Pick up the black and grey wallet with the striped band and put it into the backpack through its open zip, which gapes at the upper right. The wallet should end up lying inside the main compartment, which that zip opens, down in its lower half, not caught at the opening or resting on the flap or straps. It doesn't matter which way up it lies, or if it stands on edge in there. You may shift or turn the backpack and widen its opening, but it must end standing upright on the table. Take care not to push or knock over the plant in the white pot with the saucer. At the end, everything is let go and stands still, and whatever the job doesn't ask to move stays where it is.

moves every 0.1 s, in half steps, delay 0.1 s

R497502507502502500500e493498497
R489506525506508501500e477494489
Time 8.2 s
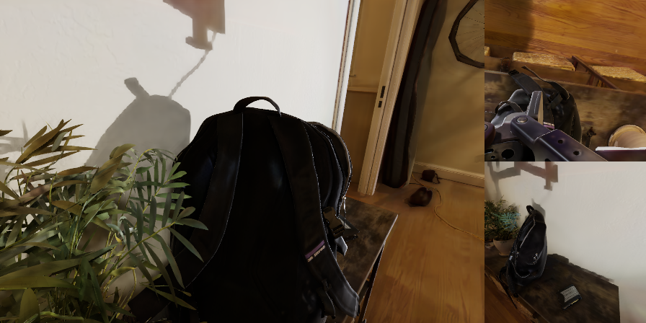C522 R577490312496598479451480415088e679423259

R477512554513514501500e453488479
R464520588518524500500e422482470
R456530618522530499500e391478470
R454538641522534497500e369474481
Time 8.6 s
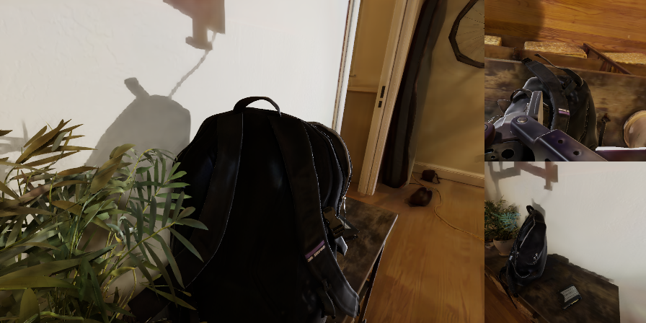C522 R575492320493599486446485418088e674422257

R455542655522534497500e358474498
R459544664520532500500e356476516
R465544663516530501500e366480535
R476542654513526503500e381484548
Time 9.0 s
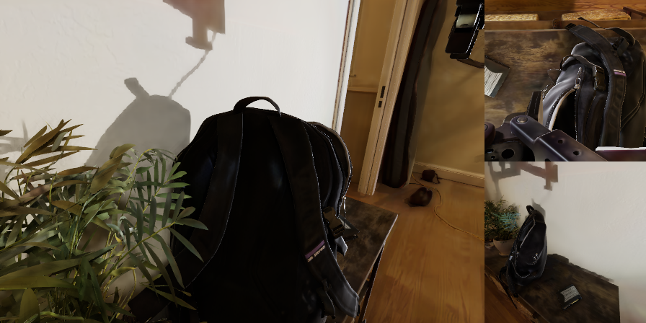C522 R570499342493600501431495428088e656419254

R482536637509522504500e403488553
R487528611507516505500e425492551
R486516579505510505500e449494540
R485504544503504503500e471498525
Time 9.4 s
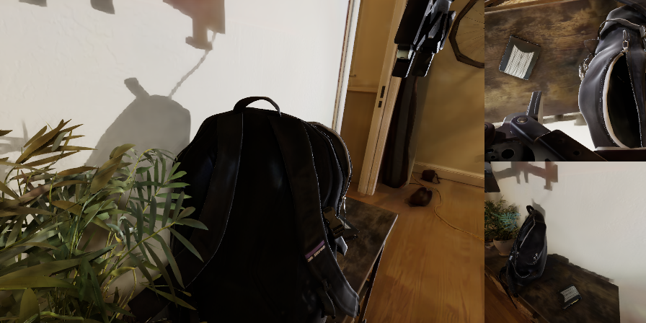C522 R570506362493599508422499437088e642418260

R484494522
R486490509
R487490507
R489492506
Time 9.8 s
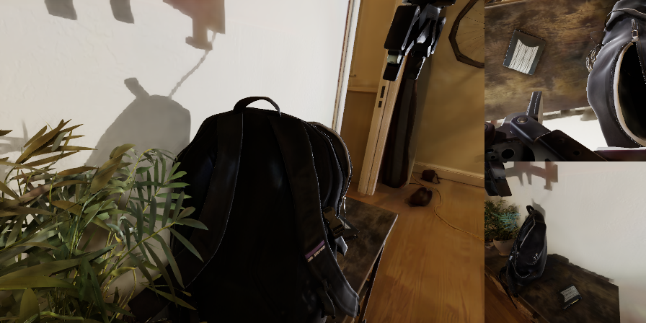C522 R569507365492599508422499438088e640417262

R491492506
R493494506
R495496505
hold
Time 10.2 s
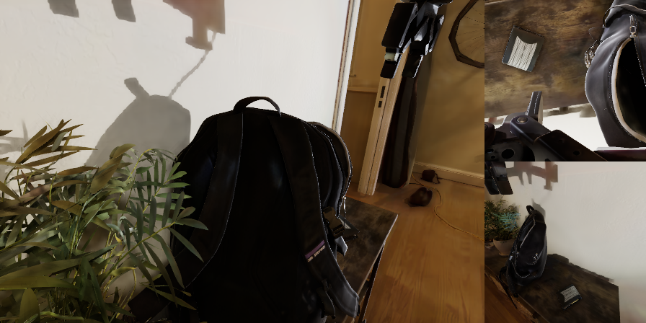C522 R568506366491599509422499438088e639417262

hold
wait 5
R504528509500504500500
R509554521500508502500
R511580532500512502500
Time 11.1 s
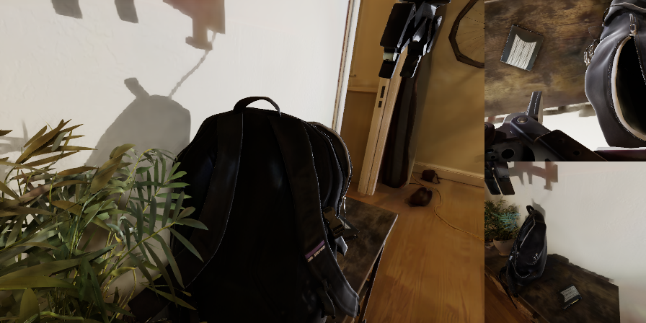C522 R568507367491599509422498438088e639417264

R514576526498512500500
R514580528498514500500
R513582530500514500500
R515588534502516500500
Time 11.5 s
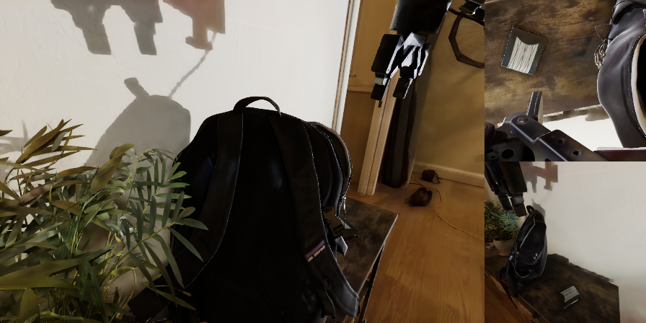C522 R569517372490599508419496441088e637416271

R514574526502514498500
R516578525502514498500
R516580529503514497500
R517590533503514497500
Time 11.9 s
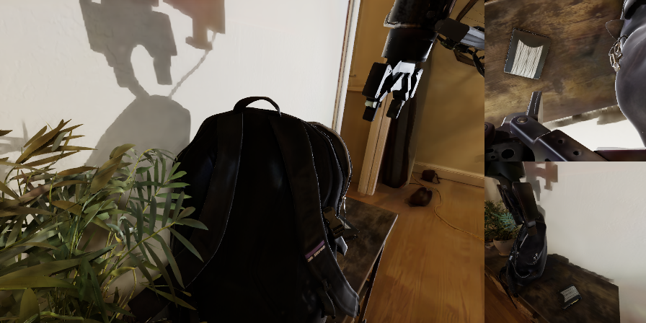C522 R570528376489599508416495446088e636416279

R515574523502512498500
R513578524502512498500
R512582528502512498500
R515590530502514500500
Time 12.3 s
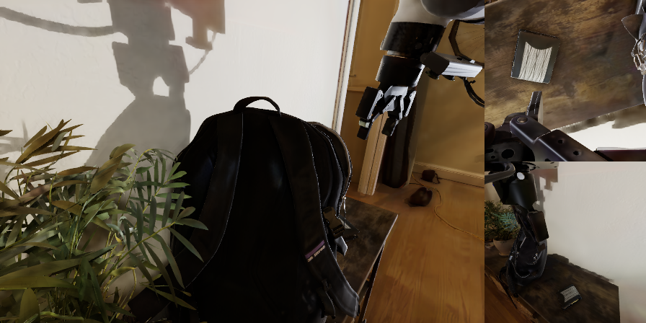C522 R572539381489599509413495450088e635417290

R511576522502512500500
R511580522500510500500
R511582524500510500500
R510590528500512500500
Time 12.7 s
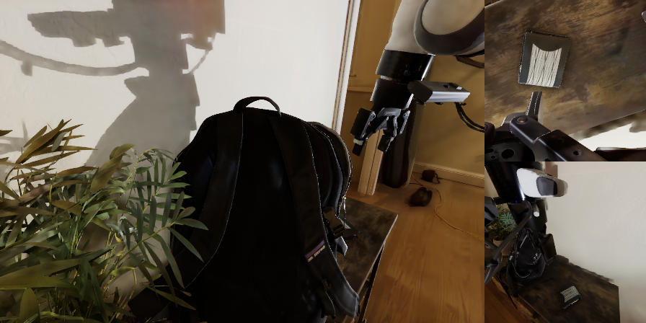C522 R574550386489599509411494454088e636419301

R507574525500510500500
R506578527500510500500
R505582532500510500500
R505590534500510500500
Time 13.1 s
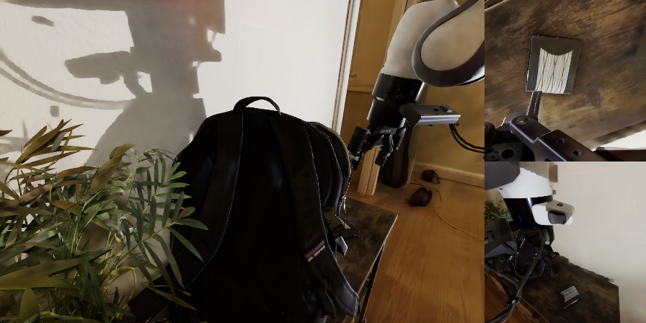C522 R576561390489599510409494459088e637423313

R501576524500508498500
R500580527500508498500
R500582529500508500500
R501590533502510500500
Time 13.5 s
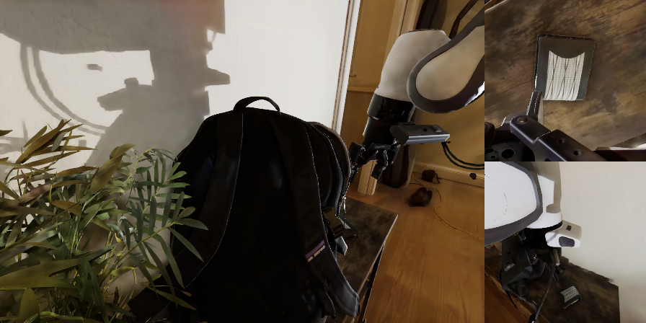C522 R578572395489599510408493463088e637429323

R502576526502508500500
R501582522502508498500
R499586523502506498500
R499590525502506498500
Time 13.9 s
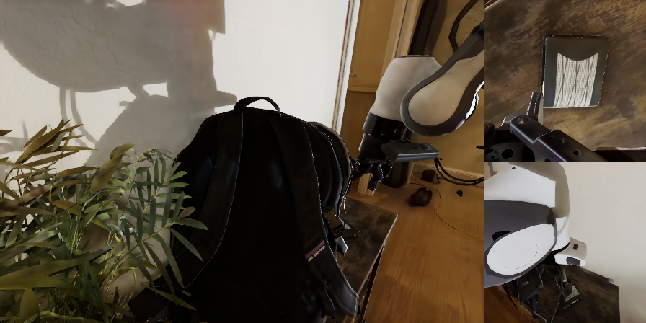C522 R579583399488599510406492467088e635436332

R498576519
R499572515502504498500
R498564511
R497556507
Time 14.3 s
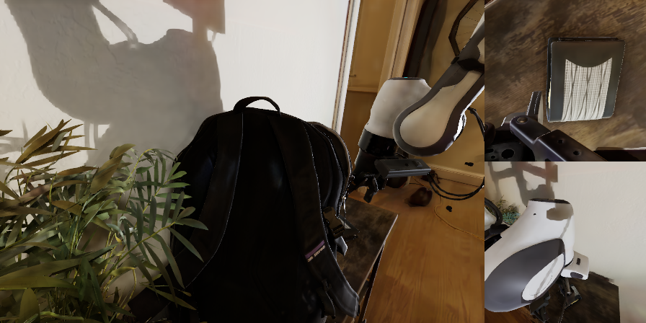C522 R580594402488599509405492469088e632443339

R497548503503502497500
R497540503
R496534501
R498528500
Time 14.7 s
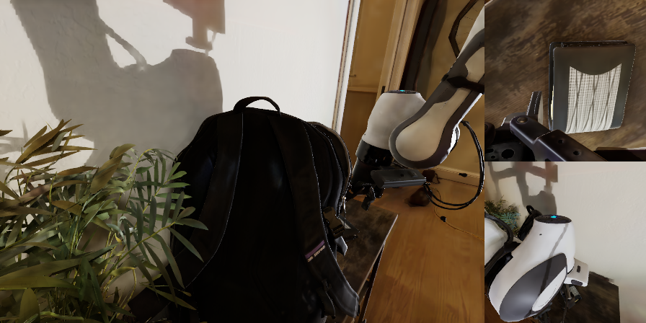C522 R579601403488599510405491470088e630448343

R498526500
R500526500503502497500
R500526500
R500522498
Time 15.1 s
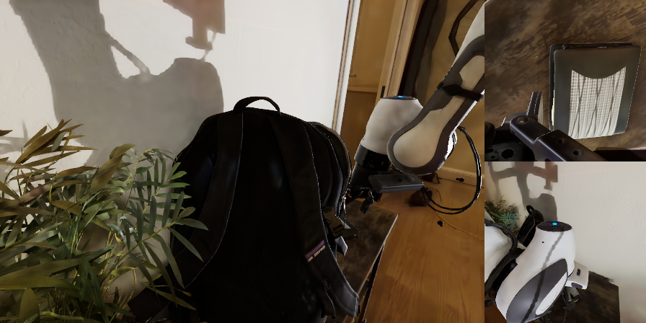C522 R579604403488599510405491471088e629451344

R499516496
R497510497
R499506496
R499504496
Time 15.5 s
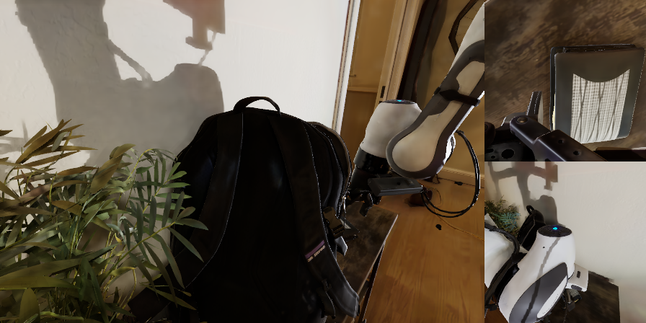C522 R579606403488599510405491471088e628452345

R499504496
R499502494
R499502496
hold
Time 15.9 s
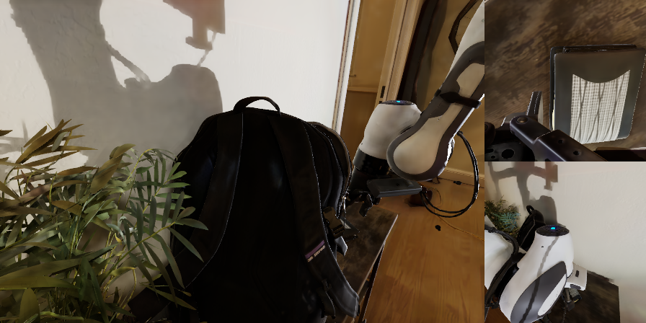C522 R579606403489599511405493471088e627452344

hold
R504500499
hold
hold
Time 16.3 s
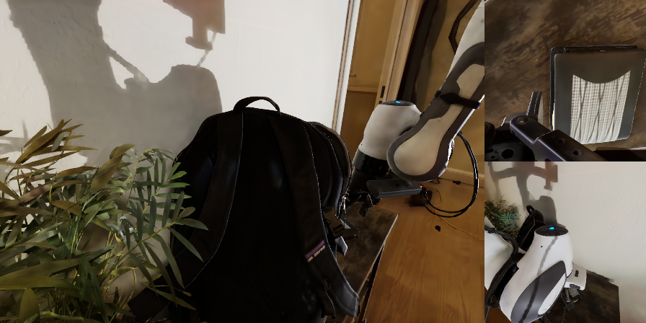C522 R579606403489599511405493471088e626452344

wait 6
R500504498
R498510498
R498510498
R496516499
R494518501
R495516503
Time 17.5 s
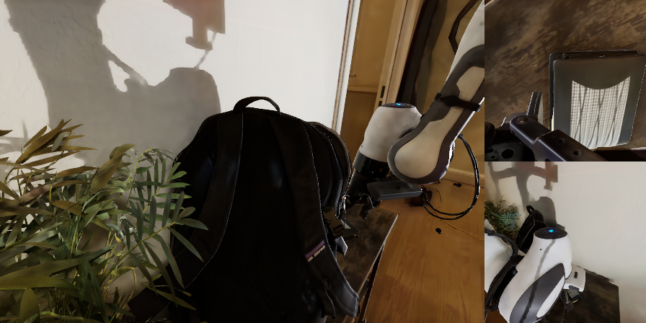C522 R579608402489599511405493471088e626453345

R493518506
R491518508
R492516510
R492518512
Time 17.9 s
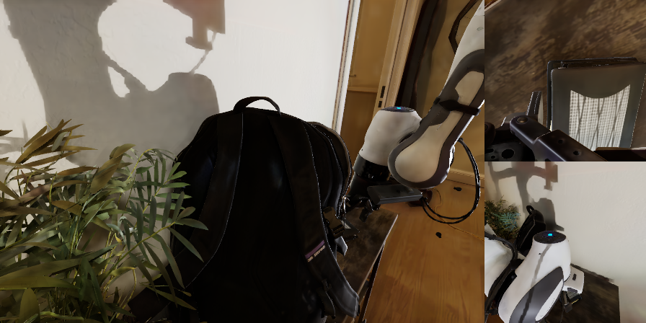C522 R579610401489599510405492471088e626454345

R494520511
R495522513
R495524513
R495526513
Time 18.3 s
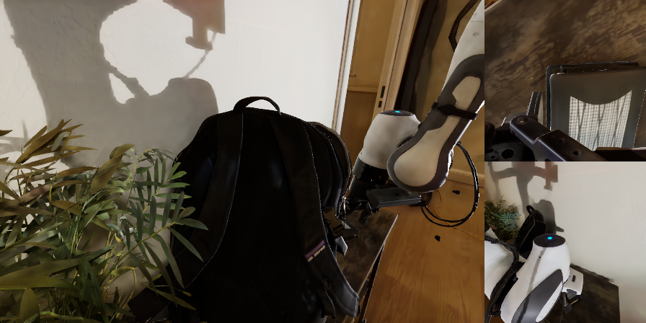C522 R579612401489599510405492471088e625456346

R495522513
R495522513
R495522513
R495524513
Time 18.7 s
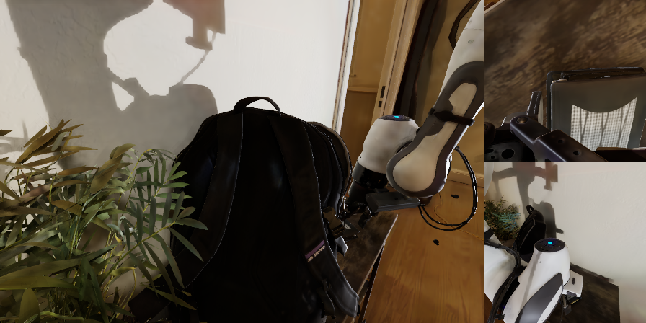C522 R579615401489599510405492471088e624458347

R495518513
R493518514
R491520514
R491516514
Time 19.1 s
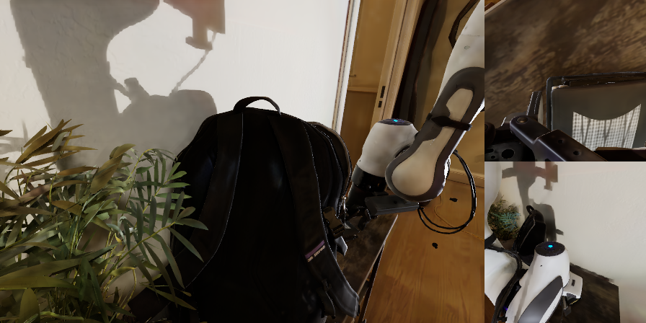C522 R579617401489599510405492471088e623460348

R488516513
R486514511
R488516511501500496500
R490518510
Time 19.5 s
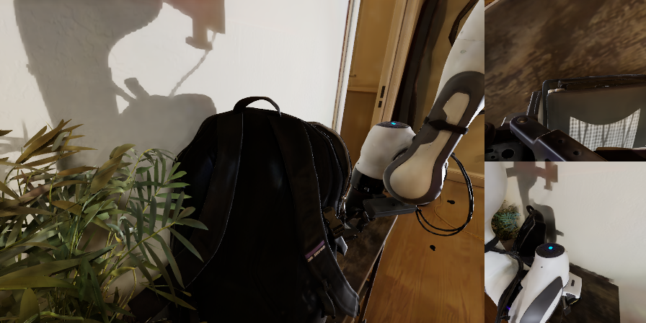C522 R578619401489599510405492471088e622462348

R494520511502500491500
R499522513503500487500
R503520514503502487500
R505518515503502487500
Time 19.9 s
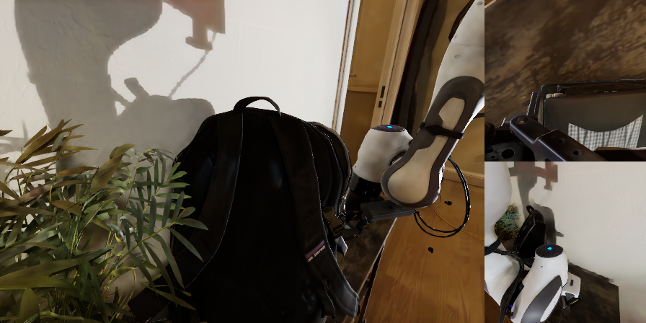C522 R578621401491599511405495471088e619463348

R505518515502502491500
R507518515501500494500
R505520513
R505522513
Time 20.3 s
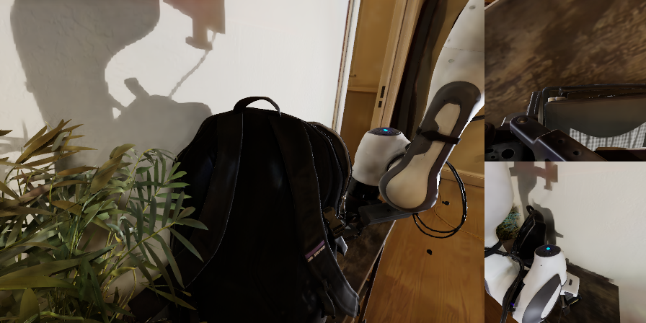C522 R578622401494599512404498471088e616464347

R505524513
R505526513
R505526513
R505524513
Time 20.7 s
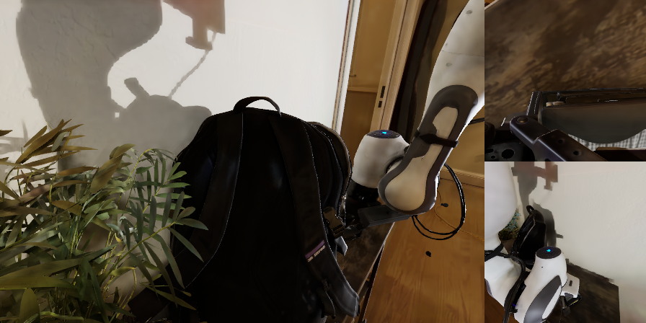C522 R578624401494599512404498471088e616466347

R504524511
R504526511
R504526511
R504528511
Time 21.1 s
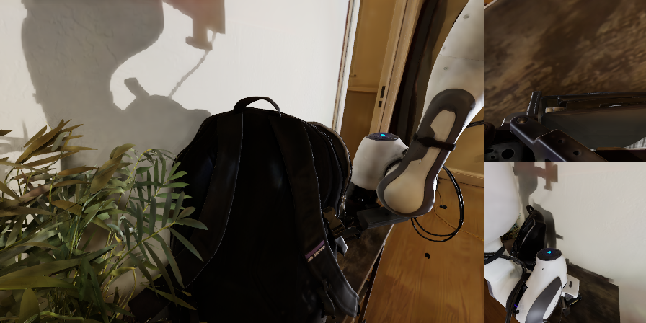C522 R578626401494599512404498470088e615467348

R500500500500500500500
hold
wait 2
R500500500500500500460
R500500500500500500460
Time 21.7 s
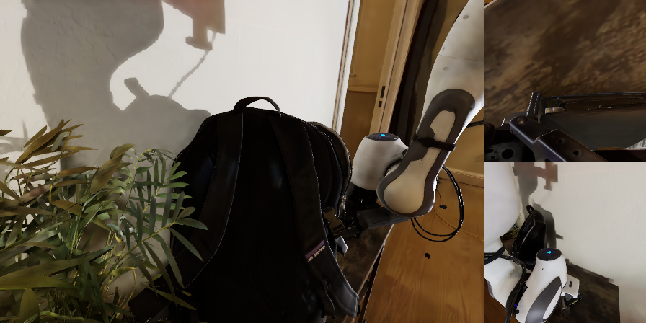C522 R578626401494599512405498470087e615467348

R500502500500500500460
R498504498500500500460
R498504498500500500460
R498504498500500500460
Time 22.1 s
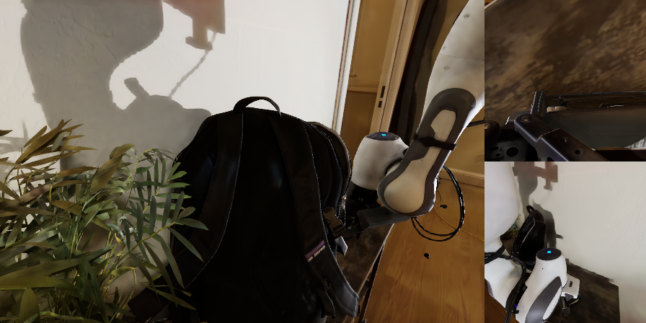C522 R578625401494599512404498470084e615467348

hold
hold
R500504498
R500504498
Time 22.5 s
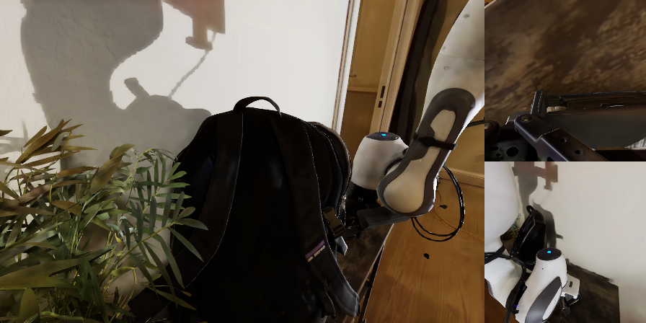C522 R578625401494599512404498471084e615467348

R500504498
R500504498
R500504498
R500504498
R500504498
R500504498
R500504498
R500504498
R499456496
R499410496500496498490
R504366489505488493490
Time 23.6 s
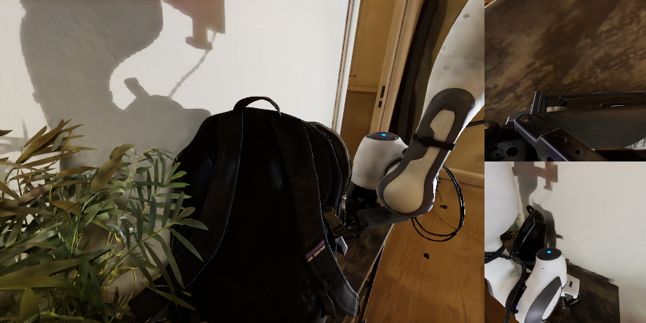C522 R578625401494599512404498471084e615465347

R510330481510480488490
R518356478507482486490
R529356465512476479490
R536356459515470476490
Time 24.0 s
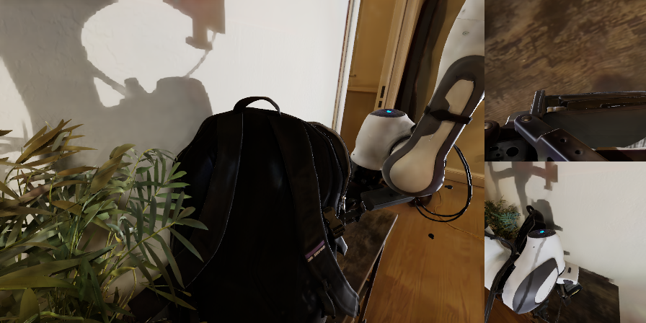C522 R576608402494598517407501464084e615453340

R541346454518464472490
R539334451520462471490
R534370460516474478490
R536368459516476478490
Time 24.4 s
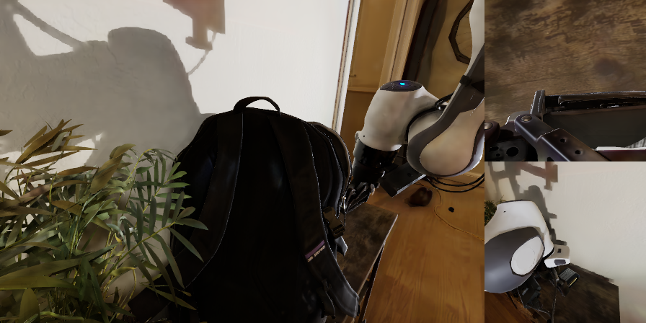C522 R578591397500596527417515447084e613440326

R540366459517474476490
R543352460521470473490
R540338457522468471490
R537330455522468469490
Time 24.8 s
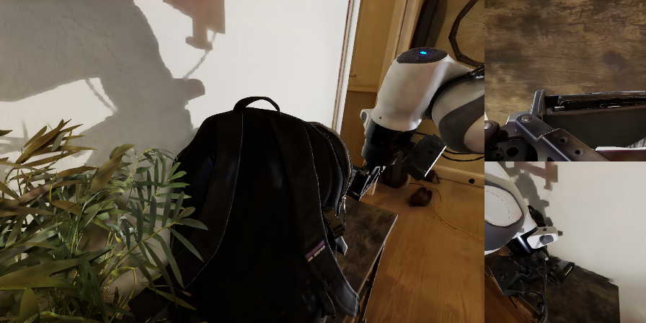C522 R580575393506593536429529435084e618429312

R540326457522468467490
R536368468517478476490
R538368469517476474490
R540366469518474470490
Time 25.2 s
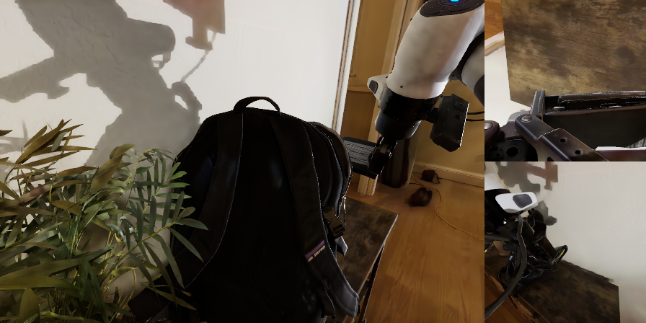C522 R582555388511589545444543429084e632419299

R540350467521468465490
R538336465523466462490
R538334465525466462490
R538338467525466462490
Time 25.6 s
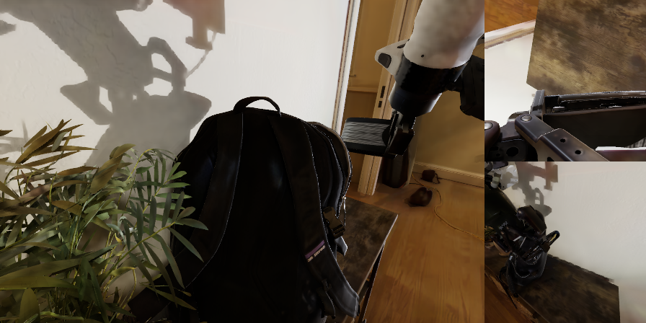C522 R584538383517583553464555425084e646416289

R531364471524466460490
R523388475524468458490
R514414481523470454490
R503432485524472452490
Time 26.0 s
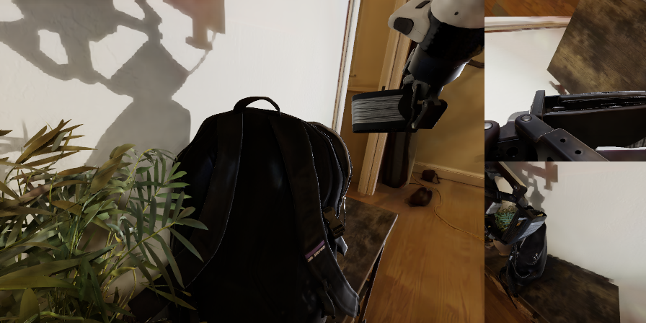C522 R584522377521575563489566426084e657415280

R496440491524474452490
R492444493524474452490
R489444498522476450490
R487444499522478450490
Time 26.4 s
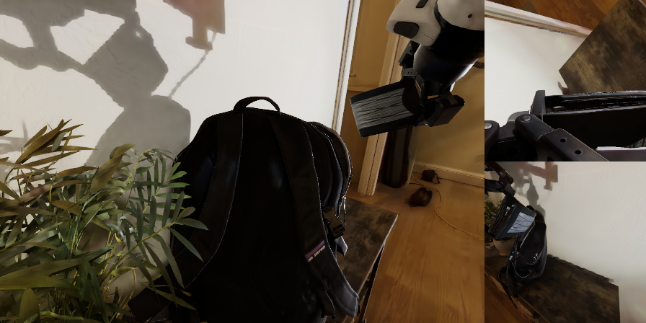C522 R582517373526564572516571431084e657415278

R482444502522480448490
R476440503522482448490
R463452508522482450490
R453462512521484455490
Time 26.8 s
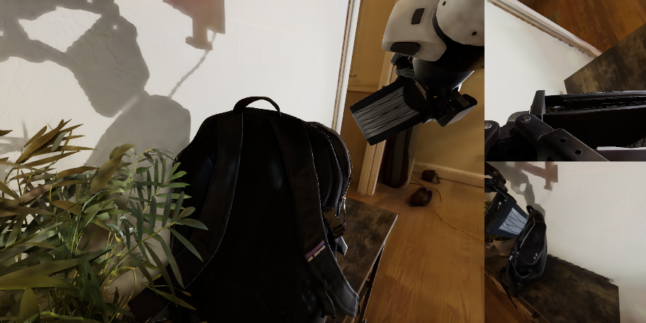C522 R580515370530553579541567439084e652415278

R460468515520490467490
R463476520516496478490
R469478525514500487490
R473478526514502491490
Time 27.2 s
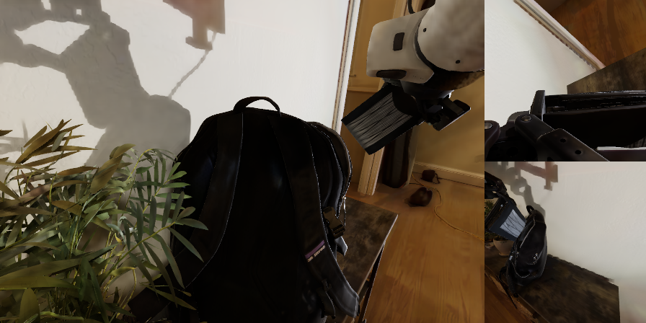C522 R575516368532546583555562444084e645415281

R477476525513502493490
R478474523513502495490
R478472523514502497490
R478472523514502497490
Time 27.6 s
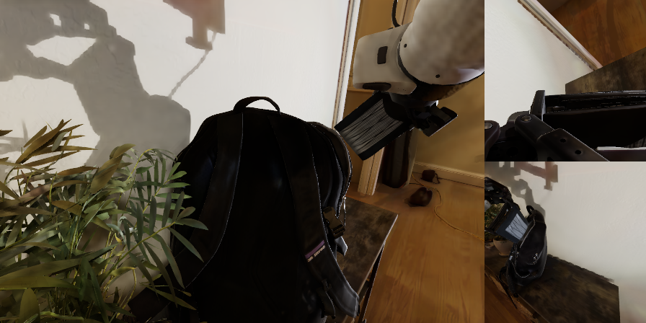C522 R572518369533546583557560444084e640416283

R480472523516502499490
R484470522516502499490
R488466521516502501490
R492462520515504501490
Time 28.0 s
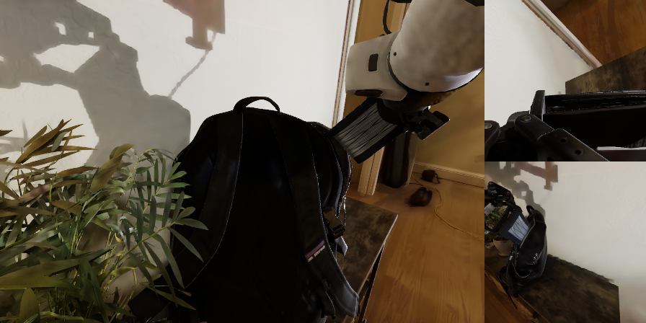C522 R570520369533545583558559445084e637416284

R494460520515504501490
R496460519515504501490
R496460517515504501490
R495468515513502501490
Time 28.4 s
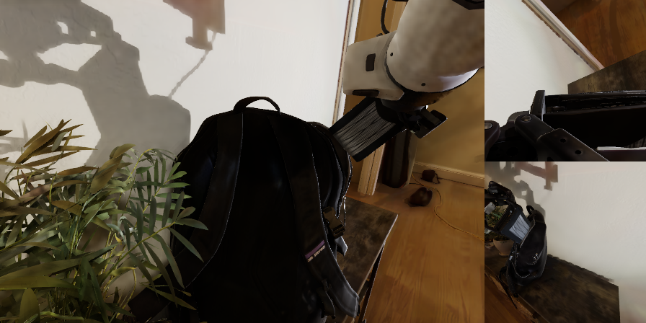C522 R569518370534543584558560446084e636416284

R498480511509502502490
R501492506
R503498503
hold
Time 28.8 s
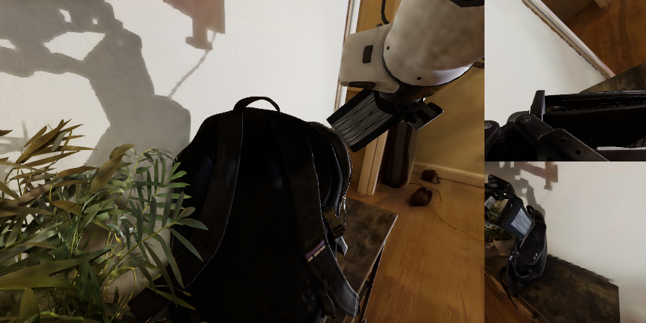C522 R569515372534540585557563448084e636416284

hold
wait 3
R496506501
R492510502
R490510502
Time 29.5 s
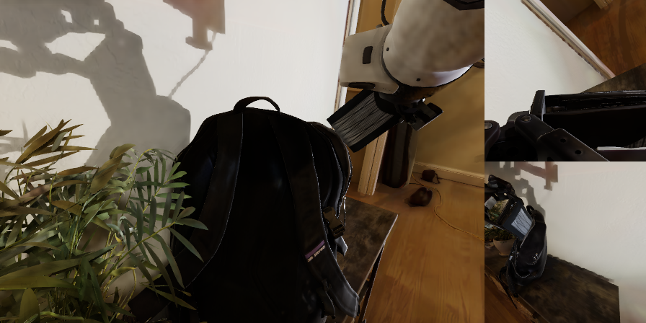C522 R569515372534539585557563448084e636416284

R486514503
R484514503
R484514503
R484514503
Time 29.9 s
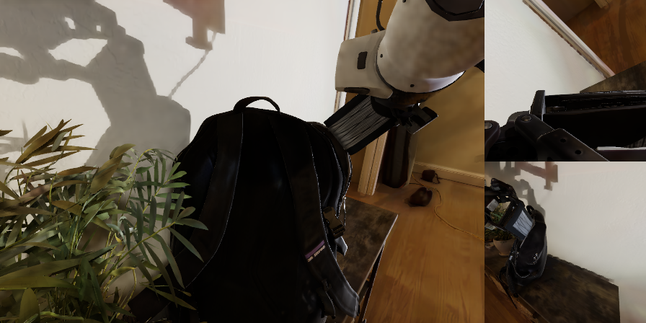C522 R567517372534539585557563448084e634417285

R484516503
R486514503
R486514503
R485514505
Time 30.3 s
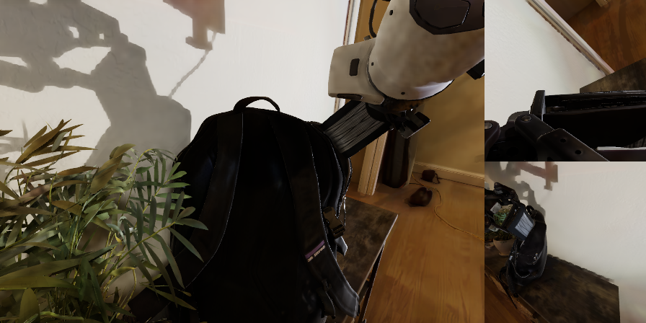C522 R565519372534539585557563448084e631417286

R487514505
R485514505
R485516505
R487514505
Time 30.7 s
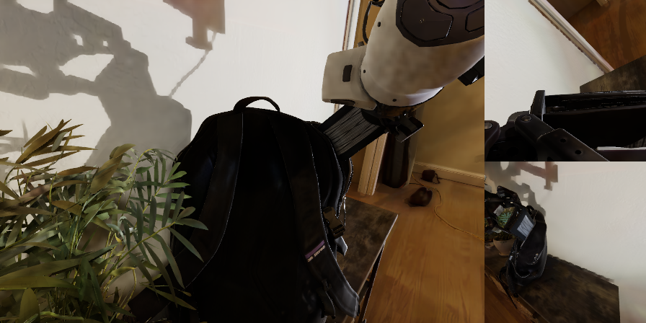C522 R564521373534539585557563448084e628418287

R487516507
R487516507
R487514507
R487514505
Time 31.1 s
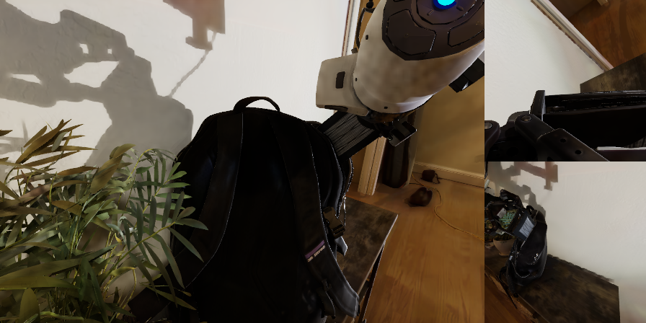C522 R562523373534539585557563448084e626419288

R485514505
R486514503
R484514503
R484516503
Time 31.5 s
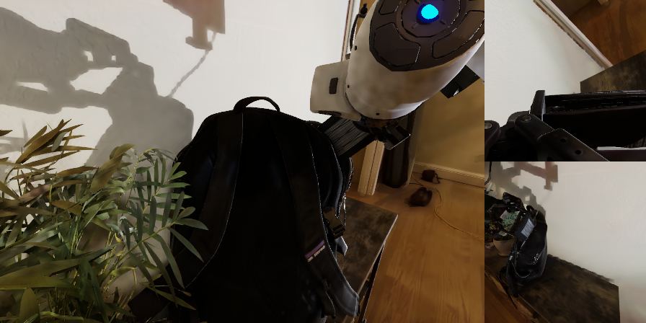C522 R560525374534539585557563448084e623420289

R484514503
R484514503
R484514503
R486514503
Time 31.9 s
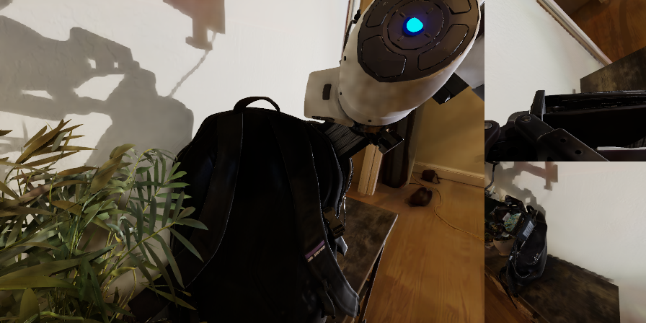C522 R559527374534539585557563448084e621421290

R487514505
R485514505
R487514505
R484514503
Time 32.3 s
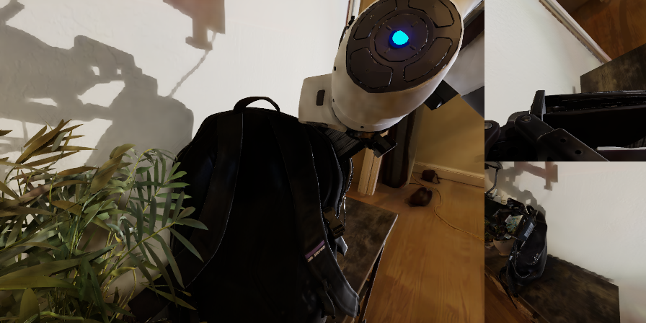C522 R557529374534539585557563448084e619422291

R484514503
R486512503
R486512503
R484512503
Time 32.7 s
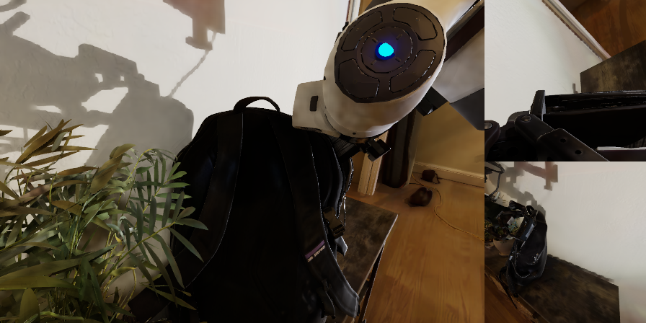C522 R555531375534540585557563448084e616423292

R486512503
R484512503
R484514503
R486512503
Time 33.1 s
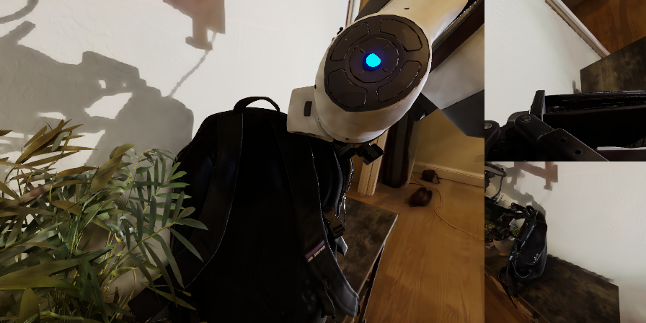C522 R553532375534540585557563448084e614424293

R486512503
R486512503
R486510503
R490506502
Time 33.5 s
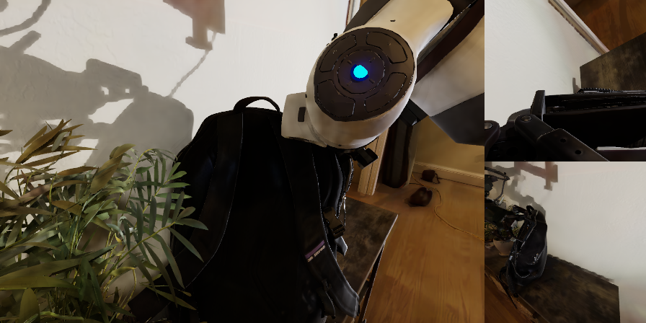C522 R551535375534540585557563448084e612425294

R495502503
hold
hold
hold
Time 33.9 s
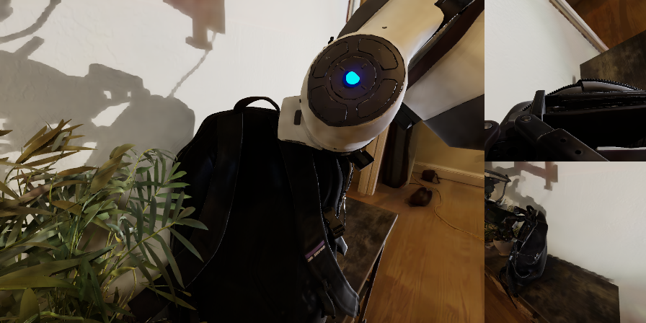C522 R550535375534540585557563448084e611426295

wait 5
R500500498500500500514
hold
hold
hold
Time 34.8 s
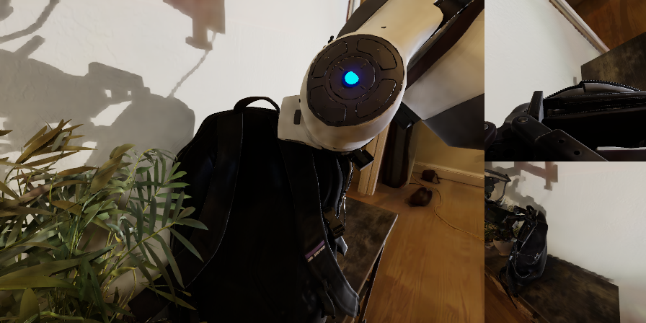C522 R550535376534540585557563448087e611426295

hold
hold
hold
hold
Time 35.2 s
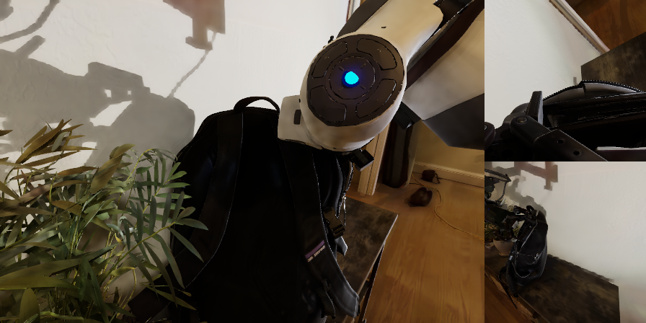C522 R550535376534540585557563448088e611426295

hold
hold
hold
hold
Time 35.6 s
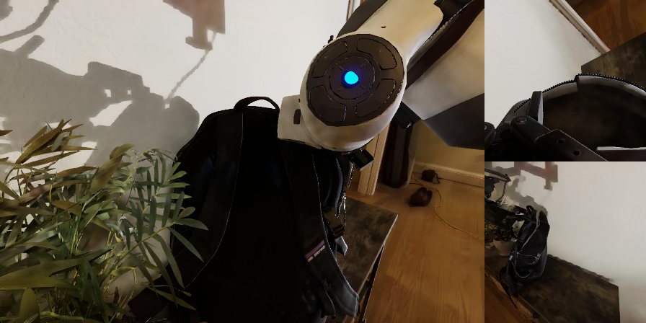C522 R550535376534539585557563448088e611426295

hold
hold
hold
hold
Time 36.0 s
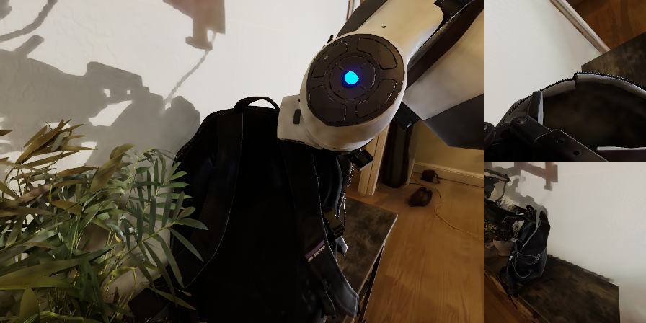C522 R550535375534539585557563448088e611426295

R514480489
R526458476
R532438460493498504500
R538422449486494509500
R531422446475486516500
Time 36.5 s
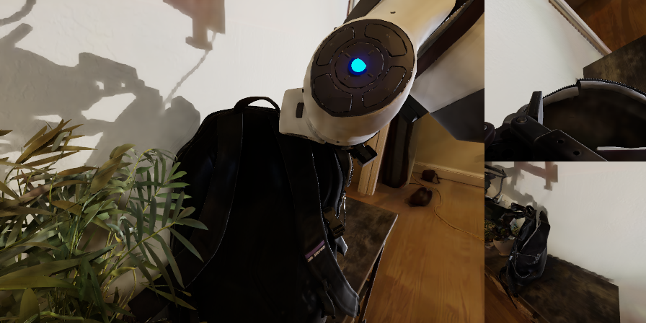C522 R551531373534539585556564448088e614424293

R522430448466478524500
R516440452461474527500
R515448456459474529500
R514452458459474529500
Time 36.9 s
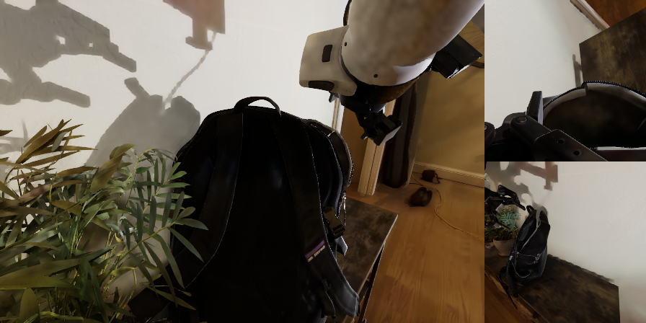C522 R551521367522553581553563444088e630418286

R510456459459472529500
R510470469470478521500
R511482477481484514500
R511496483489490506500
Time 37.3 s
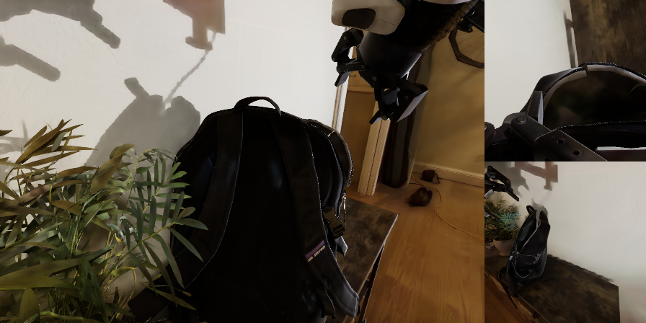C522 R550514363507568573551561439088e645415280

R508506488491492504500
R506508491492492502500
R505506493493494504500
R505500497495494503500
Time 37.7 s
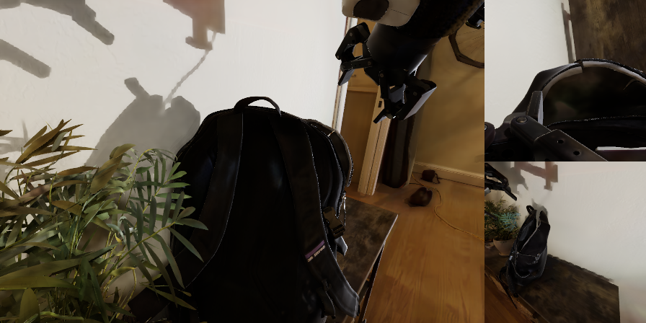C522 R551515361505570572552560439088e647415279

R506496499
R506496499
R504498499
R500500498
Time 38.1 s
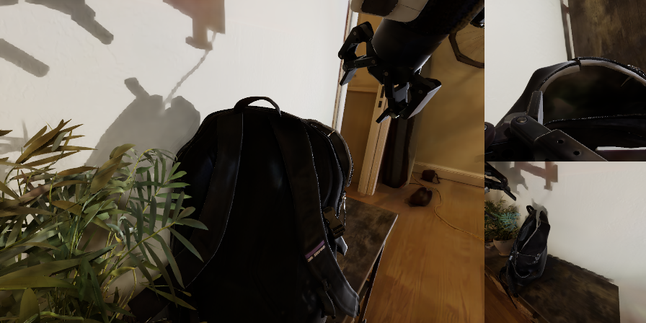C522 R552514361502571570552559439088e649415278

hold
hold
hold
hold
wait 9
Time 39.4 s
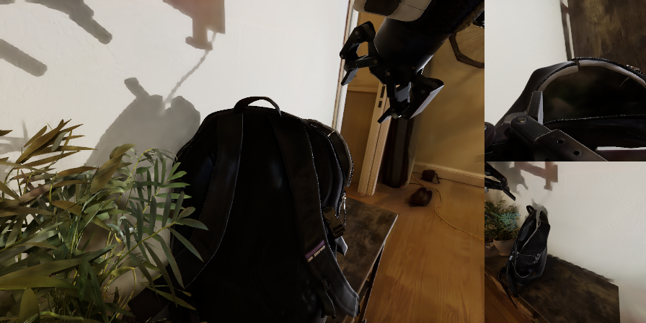C522 R552515361502571570552559439088e650415278

hold
R496498501
hold
hold
hold
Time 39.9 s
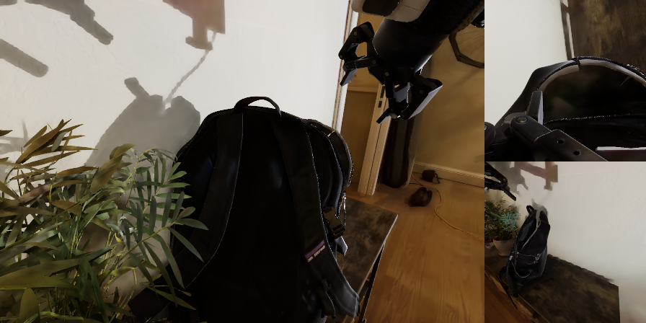C522 R552515361502571570552559439088e649415278

hold
hold
hold
hold
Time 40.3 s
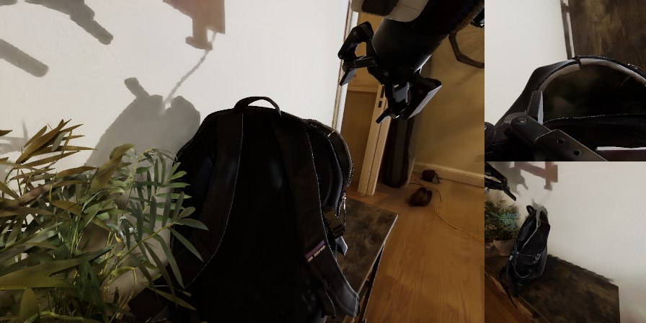C522 R551515361502571570552559439088e649415278

hold
hold
hold
hold
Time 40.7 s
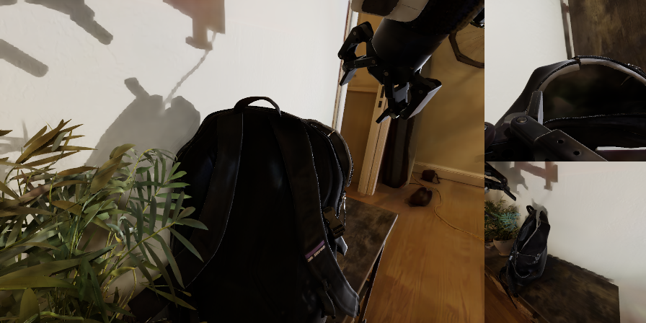C522 R551515361502571570552559439088e649415278

hold
hold
hold
hold
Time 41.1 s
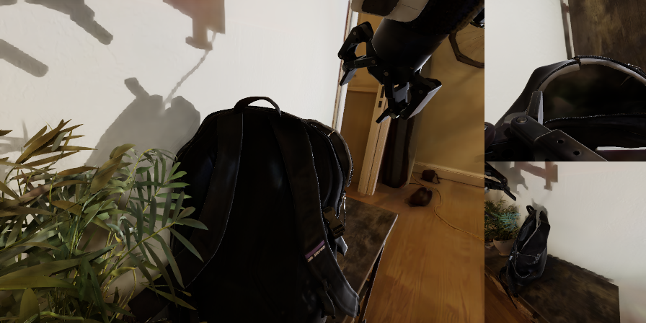C522 R551515361502571570552559439088e649415278

done
